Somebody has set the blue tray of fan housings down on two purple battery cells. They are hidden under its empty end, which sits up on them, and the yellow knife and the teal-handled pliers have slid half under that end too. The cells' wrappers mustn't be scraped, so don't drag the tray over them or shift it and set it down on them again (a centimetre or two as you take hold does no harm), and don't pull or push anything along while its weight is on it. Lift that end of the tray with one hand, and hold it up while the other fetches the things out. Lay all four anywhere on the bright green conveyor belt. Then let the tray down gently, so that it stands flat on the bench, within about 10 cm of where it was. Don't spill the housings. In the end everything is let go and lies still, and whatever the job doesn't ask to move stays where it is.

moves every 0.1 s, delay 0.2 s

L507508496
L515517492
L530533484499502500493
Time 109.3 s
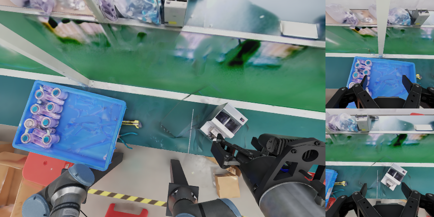C582 R545596246504589546599501489088 L369595267507588548599498488087

L543548477499503500493
L554561471498503500488
L562570467498504500488
L566575464498504500487
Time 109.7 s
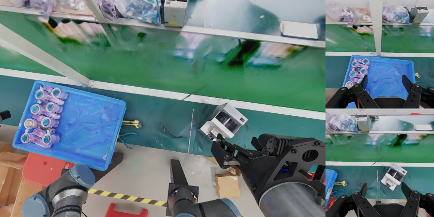C582 R545596246504589546599501489088 L377604263508588547599498486083

L569578463498504499489
L570579462498504499487
L570580461497504499489
L571580461497504500487
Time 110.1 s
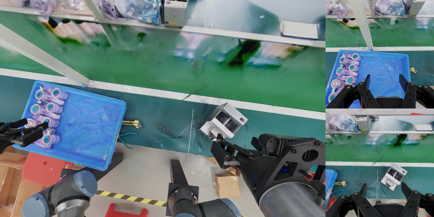C582 R545596246504589546599501489088 L393622255510589545599498483072

L571581460497504500489
L571581460498504500488
L571581460498504500490
L566580465498504500489
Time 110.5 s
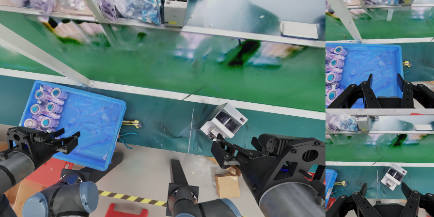C582 R545596246504589546599501489088 L408638247511590543598497480063

L562578469498504499491
L548568480499503499494
L535558489499502500495
L522542496
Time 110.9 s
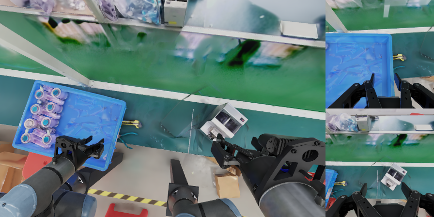C582 R545596246504589546599501489088 L424658239513590541597496477053

L513529500
L507517501
L503510501
L502505500
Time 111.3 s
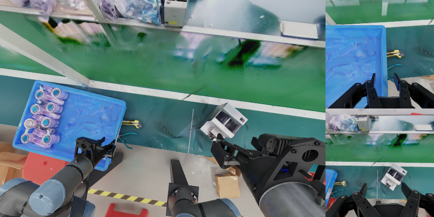C582 R545596246504589546599501489088 L431670237514591540597496476050

L501502500
hold
hold
hold
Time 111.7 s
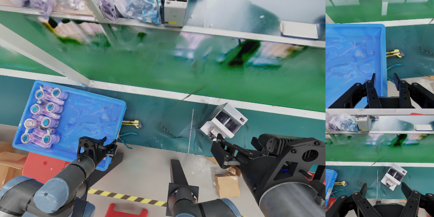C582 R545596246504589546599501489088 L431671237513591540597496476050

L502509503500500500494
L503517506500500500494
L505527510500500500492
L506534513
L505534513
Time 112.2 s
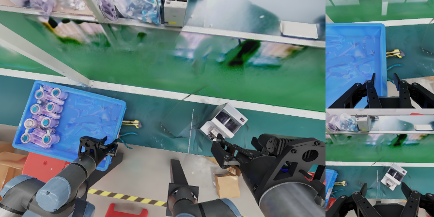C582 R545596246504589546599501489088 L432673238513591540597496476046

L505531512
L503524509
L502517507
R491507499499497500500 L501510504
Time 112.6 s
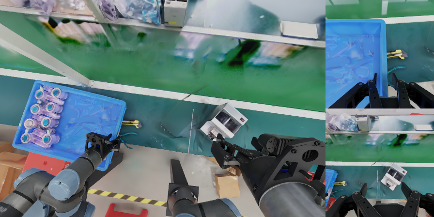C582 R545596246504589546599501489088 L433680241513591540597496476041

R482515499499494499500 L501505502
R463530497498487498494 L500503501500500500460
R447543496497481497494 L500502501500500500460
R433554495496476497490 L500500501500500500460
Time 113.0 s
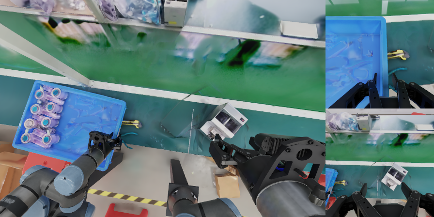C582 R543598246503589545600501491088 L433683242513591540597496476041

R423562494495473496490
R417567493495470496490 L499490501500500498468
R414570493494469496491 L497481501499500495482
R413571492494469496490 L495466502498500492483
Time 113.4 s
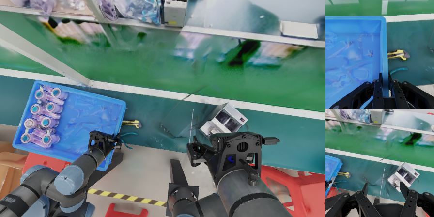C582 R526612246497591542599498513079 L433684242513591540597496476017

R412572492494469496491 L493453502498500489483
R412573492494468495490 L488439504497500487490
R412573492494468495492 L484428504497500484490
R412573491494468495491 L479420505496500483490
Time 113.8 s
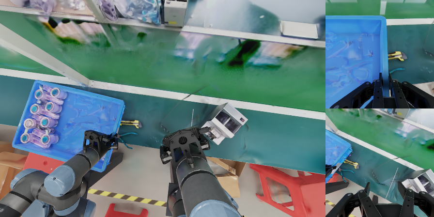C582 R505629244490593535592496538070 L432675242520590538596489476017

R412573491494468495492 L476415505496500481490
R412573491494468496490 L471414506496500481490
R412573491494468496492 L469413506496500480490
R412573491494469496490 L465414507496499480490
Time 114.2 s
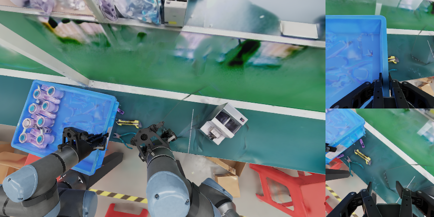C582 R484646243485595527579495561062 L427657244532588534594475476017

R412573491494469496491 L462415508497499480490
R412573491494469496490 L459416509497499480490
R412573491494468496491 L456418510497499480490
R416570492495469496491 L453420511497499480490
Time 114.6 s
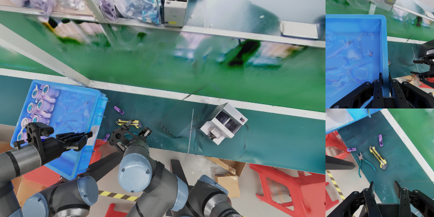C582 R462663241483597518560496580054 L418637246546583530588459478017

R419567493495471496492 L451423512497499480490
R433556494496476497494 L452430512497499481490
R445546495497480497495 L454437512497499483490
R461532496498486498500 L460449510498500486490
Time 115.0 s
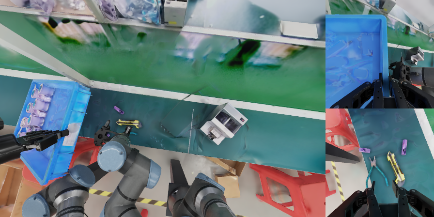C582 R443680240483598509538498592045 L406619249559576528581445480017

R474521497498491499500 L466459509498500488490
R484512498499494499500 L475471506499500492490
R491507499499497500500 L483480504499500494490
R495503500 L490487502500500497490
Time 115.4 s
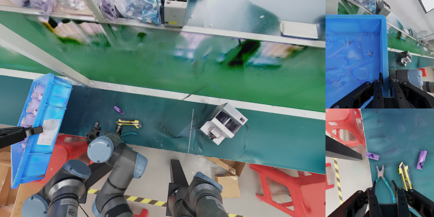C582 R434687239483598505528500596043 L397607251567569526574435481017

R497501500 L494492501
R498500500 L497495501
L499497500
hold
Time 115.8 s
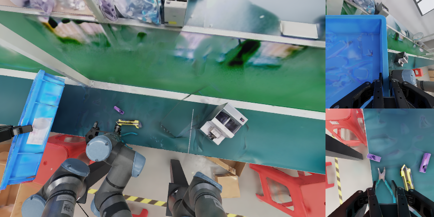C582 R433688239483599504527500596043 L395605252569568526572433482017

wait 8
R494511500
R488522500
R488532499
R489539499
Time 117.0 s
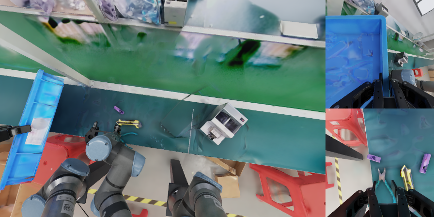C582 R432689239483598504526500596043 L394604252569568526572433481017

R493534500
R497528499
R499518500
R500510499
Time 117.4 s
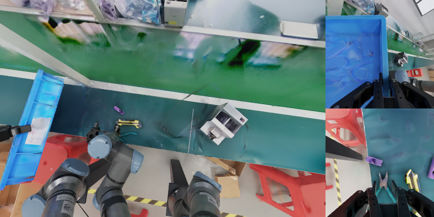C582 R429697239483598504526500596043 L394604252569568526572433481017

R501506500500500500460
R501503499500500500460
R501501500500500500460
R501500500
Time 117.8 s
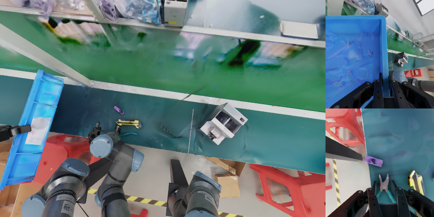C582 R429700239483598504526500596043 L394604252569568526572433481017

R502486499500500499469
R503475499499500499476
R505467520500498499476
R507463541500497500476
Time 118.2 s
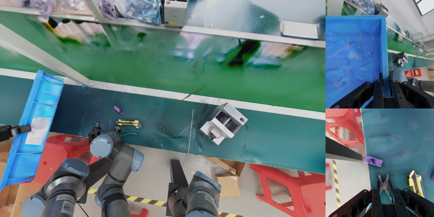C582 R430699239483599504527500596024 L394604252569568526572433481017

R511471566500495500490
R515480584500493500490
R518489597500492500490
R520496604500492500490
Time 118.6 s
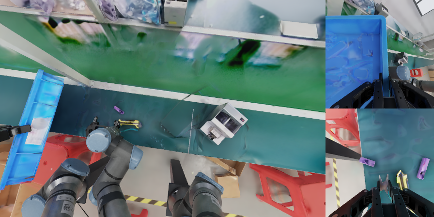C582 R431691249483599504524500597024 L394604252569568526572433481017

R521499607500491500490
R521500609500491500490
R521501610500491500490
R522501610500491500490
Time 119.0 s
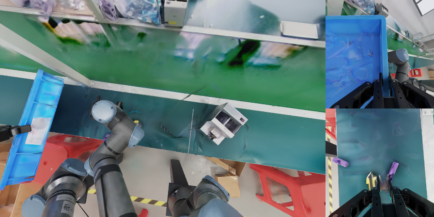C582 R436690274483599503517500599024 L394604252569568526572433481017

R522501610500491500490
R522502610500491500490
R521502608500492500490
R521502606500492500490
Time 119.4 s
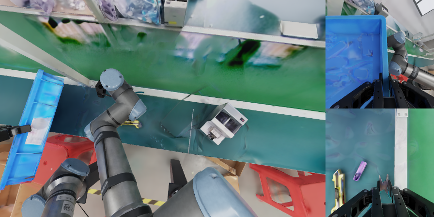C582 R440690297483599502510500599024 L394604252569568526572433481017

R518510590500493500490
R515519574500494500490
R511526550500496500490
R507532531
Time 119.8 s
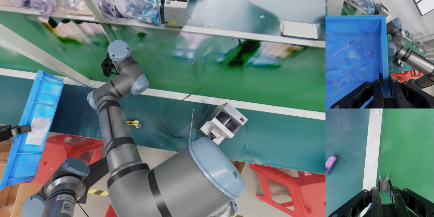C582 R445691322483599501504500600024 L394604252569568526572433481017

R504528517
R502522508
R501514504
R501508502
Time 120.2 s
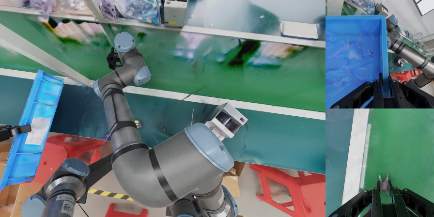C582 R447697331483599500501500600024 L394604252569568526572433481017

R500504501
R500502501
hold
hold
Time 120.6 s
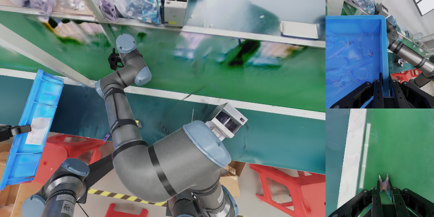C582 R447700332483599500501500600024 L394604252569568526572433481017

hold
hold
R500499500500500500522
R500499500500500500522
R500486500500500500522
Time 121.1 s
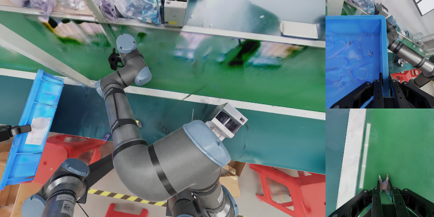C582 R447700332483599500501500600024 L394604252569568526572433481017

R500473500500500500522
R501463478500500499521
R502456458500501498505
R503465429500502496505
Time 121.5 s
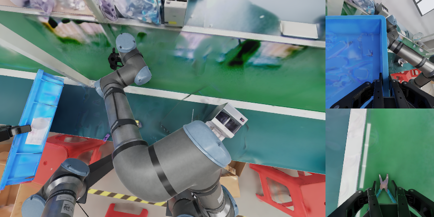C582 R447697332483599500501500600046 L394604252569568526572433481017

R504476407500502494505
R504486393500503493507
R505492384500503492506
R506496380500503492506
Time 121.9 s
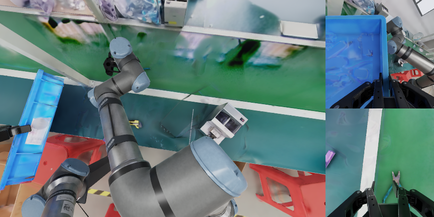C582 R447689315487599500502500600050 L394604252569568526572433481017

R507498379500503492506
R507499381500503492506
R507499384500502492505
R506499401500502494505
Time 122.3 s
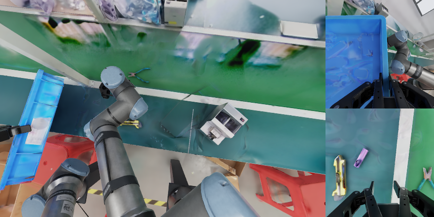C582 R448688286494600500505501600055 L394604252569568526572433481017

R505500418500502495500
R504500442500501496500
R503500461
R502500477
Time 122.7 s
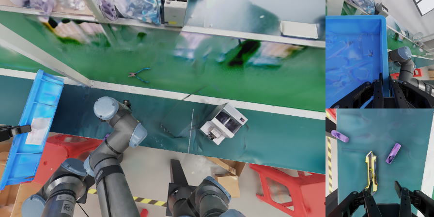C582 R449688263499600499506501600060 L394604252569568526572433481017

R501500487
R501499493
R501499496
R501499498
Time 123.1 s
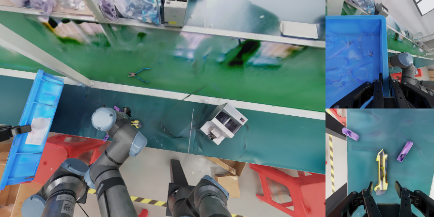C582 R449688258500600499506501600060 L394604252569568526572433481017

hold
hold
hold
hold
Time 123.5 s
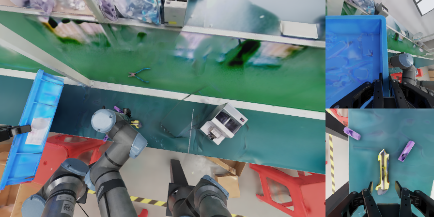C582 R449688257500600500506500600060 L394604252569568526572433481017

R494510502
R487519502
R487529502
R489536501
R493532500
R496526500
R498517499
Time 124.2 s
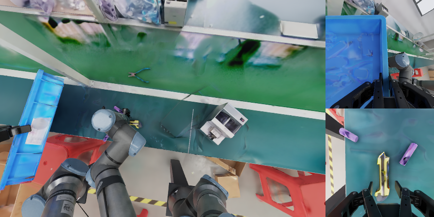C582 R447695258500600500506500600060 L394604252569568526572433481017

R499510499
R500506499500500500460
R500504499500500500460
R500502500500500500460
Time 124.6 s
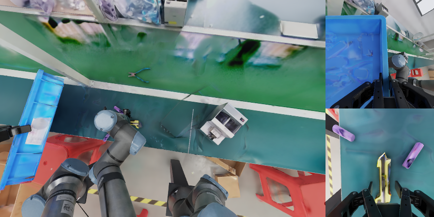C582 R446698257500600500506500600060 L394604252569568526572433481017

R500500500
R500488500500500500460
R501476501500500500462
R514469517500500500462
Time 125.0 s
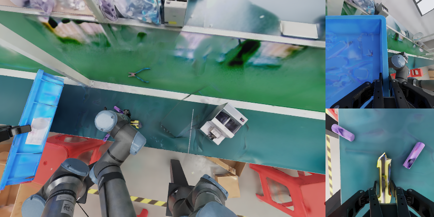C582 R446699257500600500506500600038 L394604252569568526572433481017

R527464534500500500462
R544472554
R556480568
R565488578
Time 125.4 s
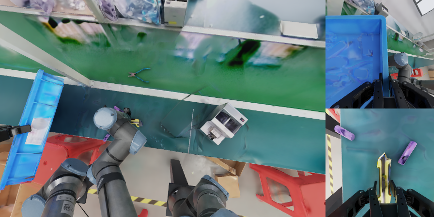C582 R449693260501600499507501600038 L394604252569568526572433481017

R570495583
R573498585
R574499586
R575500587
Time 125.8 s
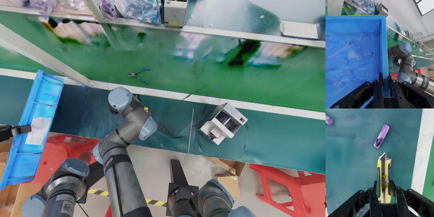C582 R465690280500600499507501600038 L394604252569568526572433481017

R575500587
R574500586
R574500585
R564509573
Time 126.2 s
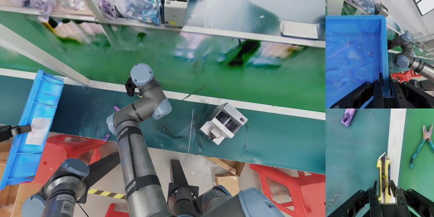C582 R481690298500600499507501600038 L394604252569568526572433481017

R554517561
R537525542
R524531527
R513527515
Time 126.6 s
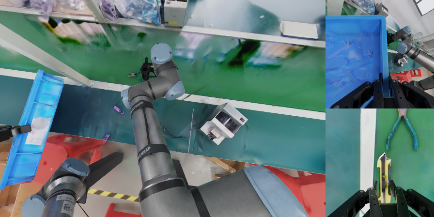C582 R498693318500600499507501600038 L394604252569568526572433481017

R507521508
R504513504
R502507502
R501503501
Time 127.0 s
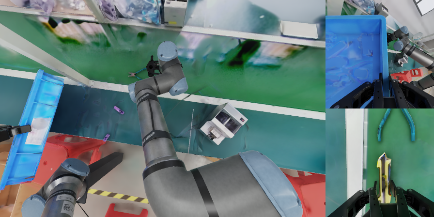C582 R501699321500600499507501600038 L394604252569568526572433481017

hold
hold
hold
hold
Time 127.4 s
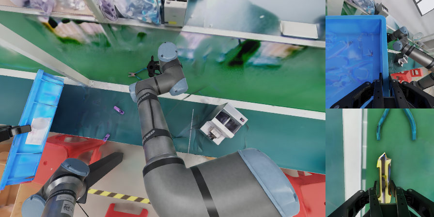C582 R501700321500600499506501600038 L394604252569568526572433481017

hold
R500499500500500500522
R500499500500500500522
R500486500500500500522
R500474501500500501522
R484463491501504503518
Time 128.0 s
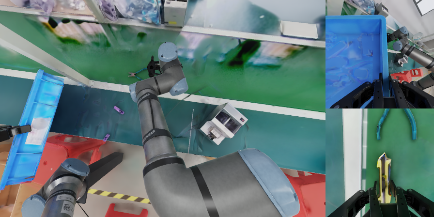C582 R501700321500600499506501600039 L394604252569568526572433481017

R469456481502507505500
R446464465503512508494
R428475452504516510494
R416485444505519512492
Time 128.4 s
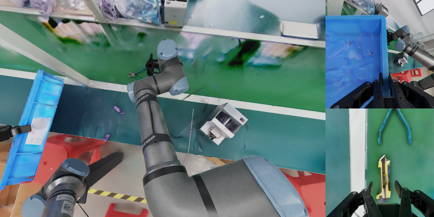C582 R497692319498600500510500600058 L394604252569568526572433481017

R408492438505520513493
R405495436505521513492
R404497434505521513492
R403498434504522514491
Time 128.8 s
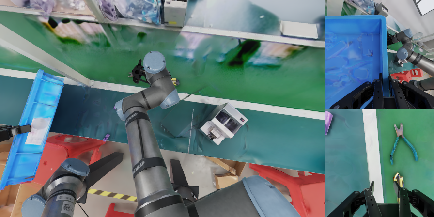C582 R479689307490599504523498597053 L394604252569568526572433481017

R403498433504522514493
R406498436504521514492
R410498438504520513493
R424498448504517511495
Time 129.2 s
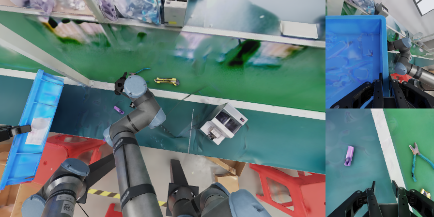C582 R453688290480597512543498590044 L394604252569568526572433481017

R438498457503514509495
R456498469502510507500
R470498479501507505500
R482498488501504503500
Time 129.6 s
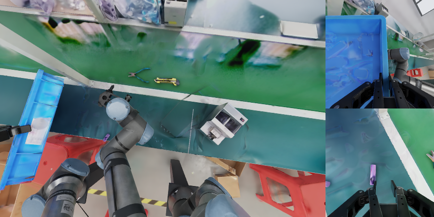C582 R436688278474595518555499584039 L394604252569568526572433481017

R490498493
R495498497
R497498499
R498498499
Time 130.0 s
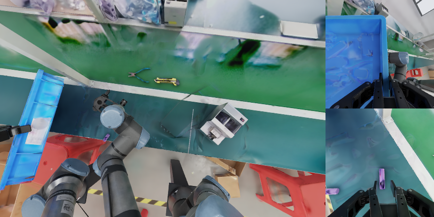C582 R432688275472594519558500582038 L394604252569568526572433481017

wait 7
R496510504
R492520507
R492530507
R493536505
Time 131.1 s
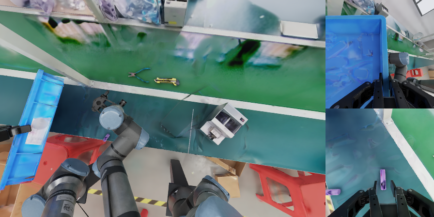C582 R431688275472594520558500582038 L394604252569568526572433481017

R496531503
R498525502
R499517501
R500511500
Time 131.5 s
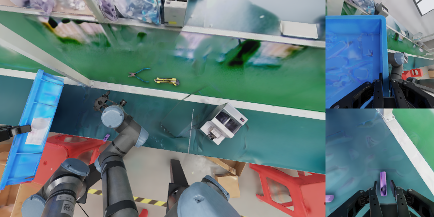C582 R429695277472594520558500582038 L394604252569568526572433481017

R500507500500499500462
R500504500500499500462
R500502499500499500462
R500499499
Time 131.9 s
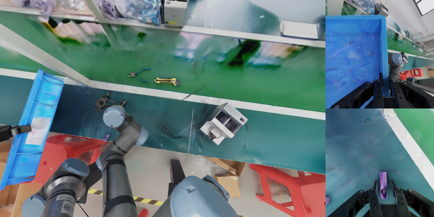C582 R429698277472594520558500582038 L394604252569568526572433481017

R501487500500500500474
R501475501500500499483
R498468522500500500483
R494463544500500500483
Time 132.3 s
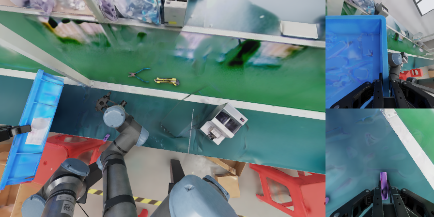C582 R429698277472594520557500582018 L394604252569568526572433481017

R491471570
R488479589
R488489601
R487495607
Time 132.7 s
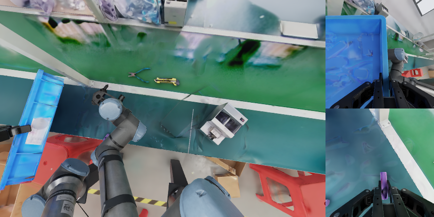C582 R427690288472594519557500582017 L394604252569568526572433481017

R487498609
R487499609
R489508594
R491516579
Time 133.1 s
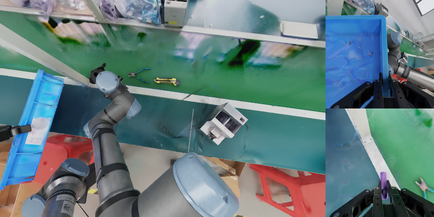C582 R425689310472594519557500582017 L394604252569568526572433481017

R495524555
R497530535
R499526519
R499520510
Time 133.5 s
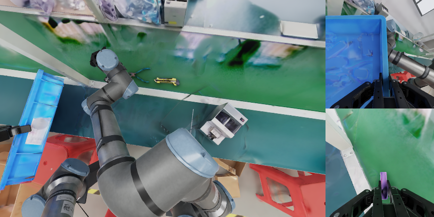C582 R422694331472594519557500582017 L394604252569568526572433481017

R499512505
R499506503
R500502502
hold
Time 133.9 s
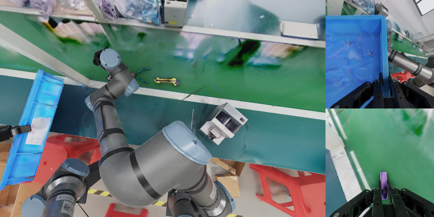C582 R422699333472594519557500582017 L394604252569568526572433481017

hold
R500498500
R500498500
hold
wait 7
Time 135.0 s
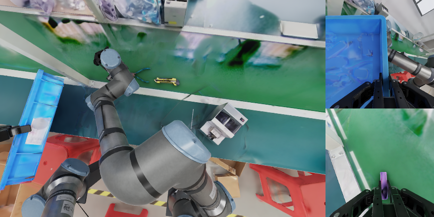C582 R422699334472594519557500582017 L394604252569568526572433481017

hold
hold
R500500500500500500522
R500500500500500500522
R500487500500500500522
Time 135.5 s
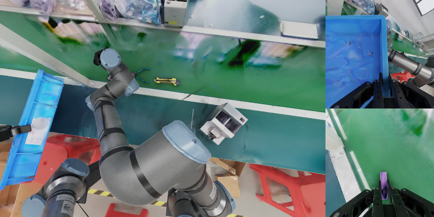C582 R422699334472594519557500582017 L394604252569568526572433481017

R500475500500500500522
R498465480500500501520
R497459462501500502500
R495467434502500503506
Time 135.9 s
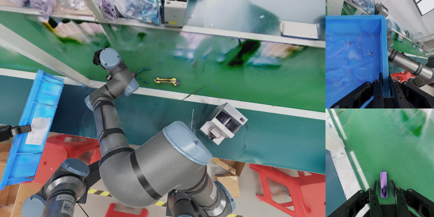C582 R422696333472594519557500582039 L394604252569568526572433481017

R494478413503500503506
R493487399503500504508
R493494390503500504508
R493497386503500505509
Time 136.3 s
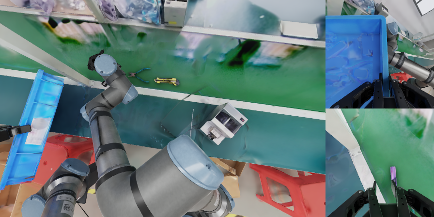C582 R421688317470593521557500582044 L394604252569568526572433481017

R493499384503500505508
R493500383504500505509
R493500383504500505508
R494500383504500505509
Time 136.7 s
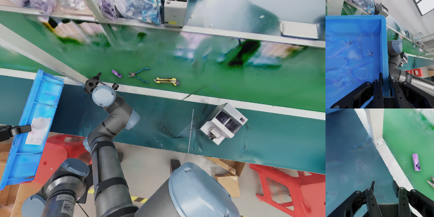C582 R418688290466591523557500582052 L394604252569568526572433481017

R494500383504500505508
R494500387503500505509
R495500391503500505507
R496500409502500504506
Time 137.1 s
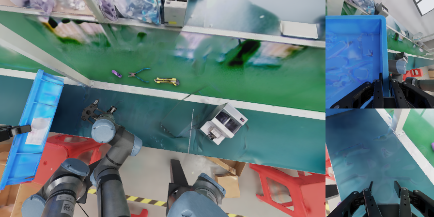C582 R416688261463589526557500582060 L394604252569568526572433481017

R497500425502500504505
R498500448
R498500465
R499500479
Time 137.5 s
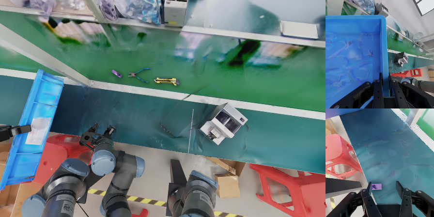C582 R415688242460587528557500582065 L394604252569568526572433481017

R499500489
R499500494
R499500498
hold
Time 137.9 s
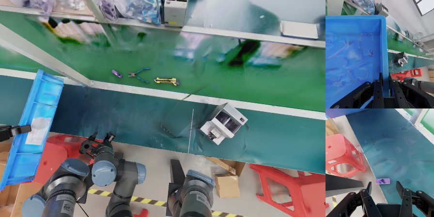C582 R415688235459587528557500582066 L394604252569568526572433481017

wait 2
R496509504
R492519509500499500500
R492529509
R493535507
R496531505
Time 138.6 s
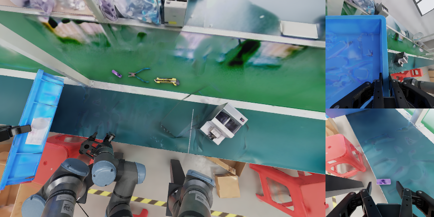C582 R413690236459587528557500582066 L394604252569568526572433481017

R498525503
R499516501
R500509501
R500505500500500500460
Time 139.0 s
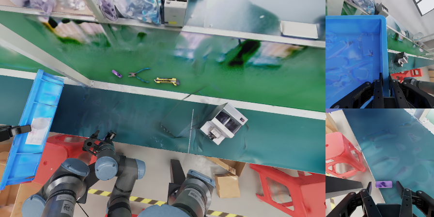C582 R412696237459587528557500582066 L394604252569568526572433481017

R500503500500500499460
R500501500500500499460
R500500500
R500487501500500500460
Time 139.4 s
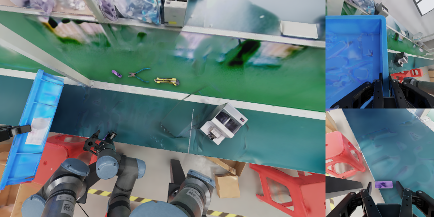C582 R412698237459587528557500583060 L394604252569568526572433481017

R500475502500500500460
R501468524500500500460
R500465546500500500460
R501473572
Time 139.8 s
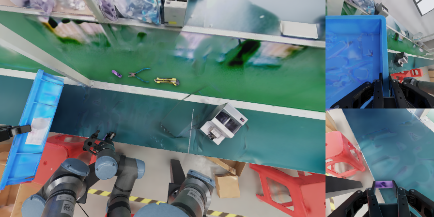C582 R412696237459587528557500582045 L394604252569568526572433481017

R500481591
R498489604
R496495611
R493498614
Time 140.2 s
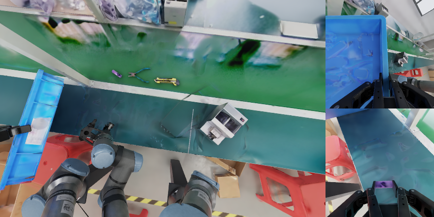C582 R412689252459587528557500582045 L394604252569568526572433481017

R490500615
R487500615
R484501615
R482501615
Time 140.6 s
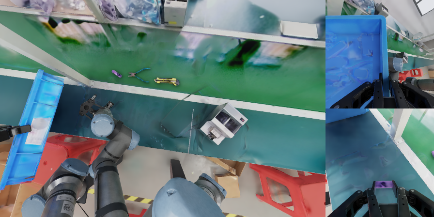C582 R410689279459587528557500582045 L394604252569568526572433481017

R481501615
R480501614
R480501612
R483508597
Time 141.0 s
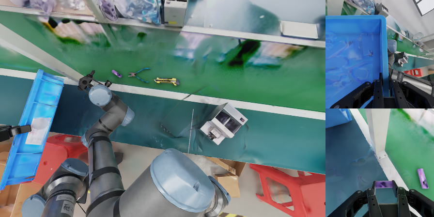C582 R405689310459587528557500582045 L394604252569568526572433481017

R485516583
R490525557
R494531537
R497528520
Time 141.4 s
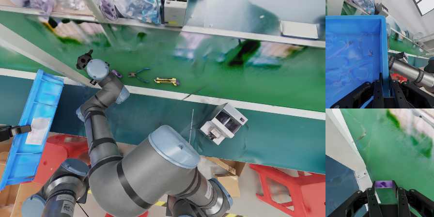C582 R401692332459587528557500582045 L394604252569568526572433481017

R499523510
R500514505
R500508503
R500503502
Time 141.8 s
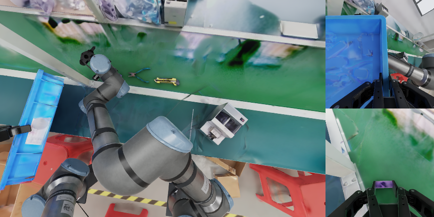C582 R401698337459587528557500582045 L394604252569568526572433481017

hold
hold
hold
hold
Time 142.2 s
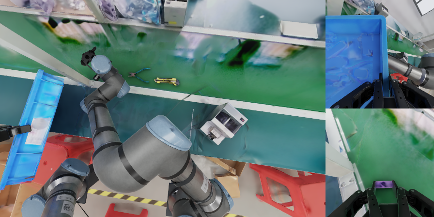C582 R401699337459587528557500582045 L394604252569568526572433481017

R500499500500500501522
R500499500500500501522
R500487500500500500522
R500475499500500500522
R517460495500500500521 L506506499500500501490
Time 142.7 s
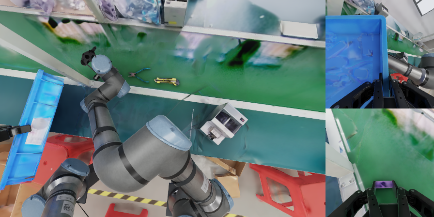C582 R401699338459587528556500583046 L394604252569568526572433481017

R533445491 L512512497500500503490
R560448485 L523524495501500507490
R581454479 L531534492502500510490
R596462475 L540547490503500513490
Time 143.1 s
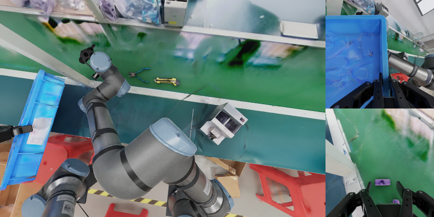C582 R404691337459587528557500583067 L395605252568568526573434481017

R605467472 L546557488504500515490
R606471472 L550565487504500517490
R604473472 L551571487505500518490
R588478476 L550575487505500519490
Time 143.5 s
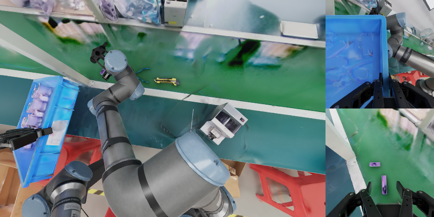C582 R428681331459587528556500583067 L406617249560575528580444480017

R573481480 L548578488505500519490
R552486485 L545580488506500520490
R535490490 L542581489506499520490
R521494494 L539583490506499519490
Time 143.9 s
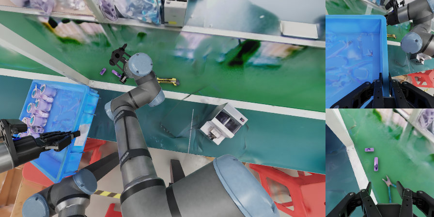C582 R449676325459587528557500583067 L417636246547583530588458478017

R511496496 L536584491506499519490
R506498498 L532585491506499519490
R503498498 L529586492506500519490
R501498499 L523582492506500518490
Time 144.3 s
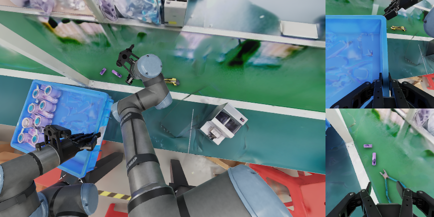C582 R454675324459587528556500583067 L426656244533588534594474476017

L519577493506500517490
L514564494505500514490
L510553495504500512490
L507539497503500508490
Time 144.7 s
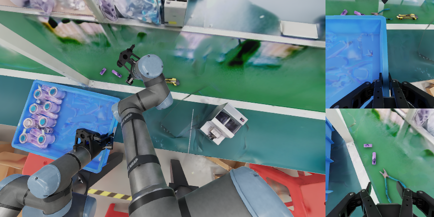C582 R454674323459587528556500583067 L431673243521590537596488476017

L505529498502500506490
L503521499502500504490
L502517499501500503490
L502511499
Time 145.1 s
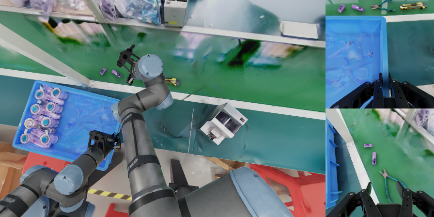C582 R454674323459587528556500583067 L433684242513591540597496476017

L501507500
L501504500
hold
hold
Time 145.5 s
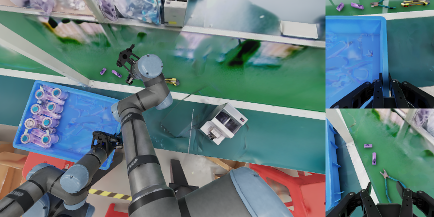C582 R454674324459587528556500583067 L434687242512591540597499476017

hold
hold
hold
hold
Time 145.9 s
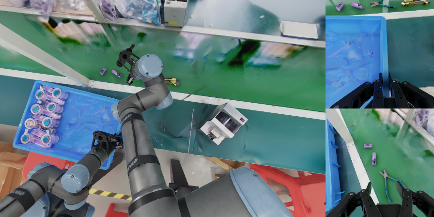C582 R454674324459587528556500583067 L434688242511591540597499476017

L500499500500500500532
L500499500500500500532
L499489495500500500532
L498479491500500500532
L495463484500500500528
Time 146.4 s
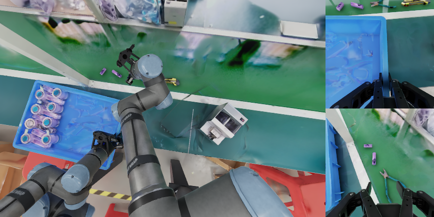C582 R454674324459587528556500583067 L434688242511591540597499476019

L494449478501500500514
L493449478
L494453479
L495465484
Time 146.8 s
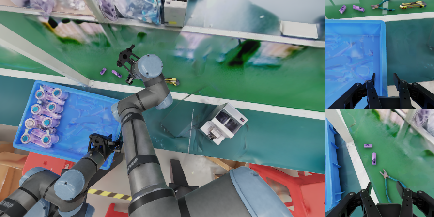C582 R454674324459587528556500583067 L433680239512591540597499476049

L496475489
L497484493
L498491497
L499495499
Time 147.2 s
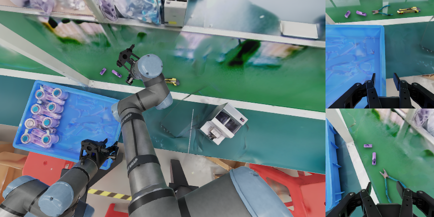C582 R454674324459587528557500583067 L432671234512591541597499476049

L499497500
hold
hold
hold
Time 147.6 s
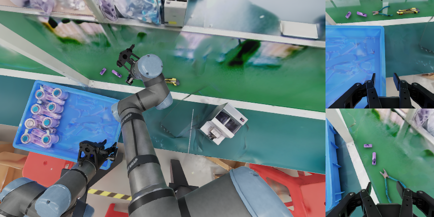C582 R454674324459587528557500583067 L432670234512591541597499476049

hold
hold
hold
hold
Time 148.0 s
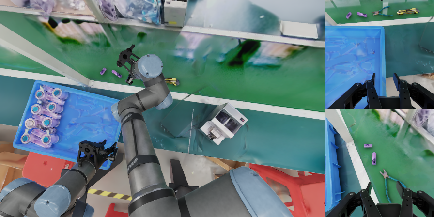C582 R454674324459587528557500583067 L431669234511590541597499476049

hold
hold
hold
hold
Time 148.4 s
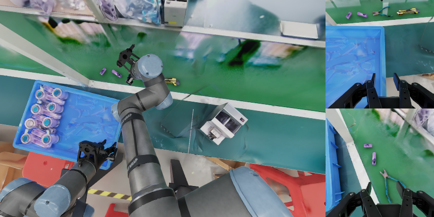C582 R454674324459587528557500583067 L431669234511590541597499476049

hold
hold
hold
hold
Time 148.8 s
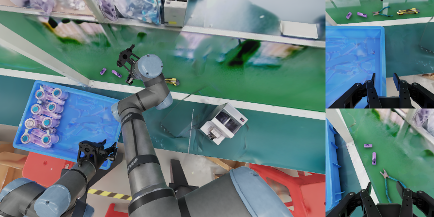C582 R454674324459587528556500583067 L431669234511590541597499476049

hold
hold
hold
hold
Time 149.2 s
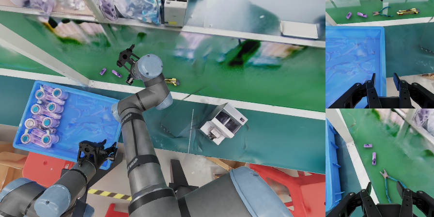C582 R454674324459587528556500583067 L431669234511590541597499476049

done
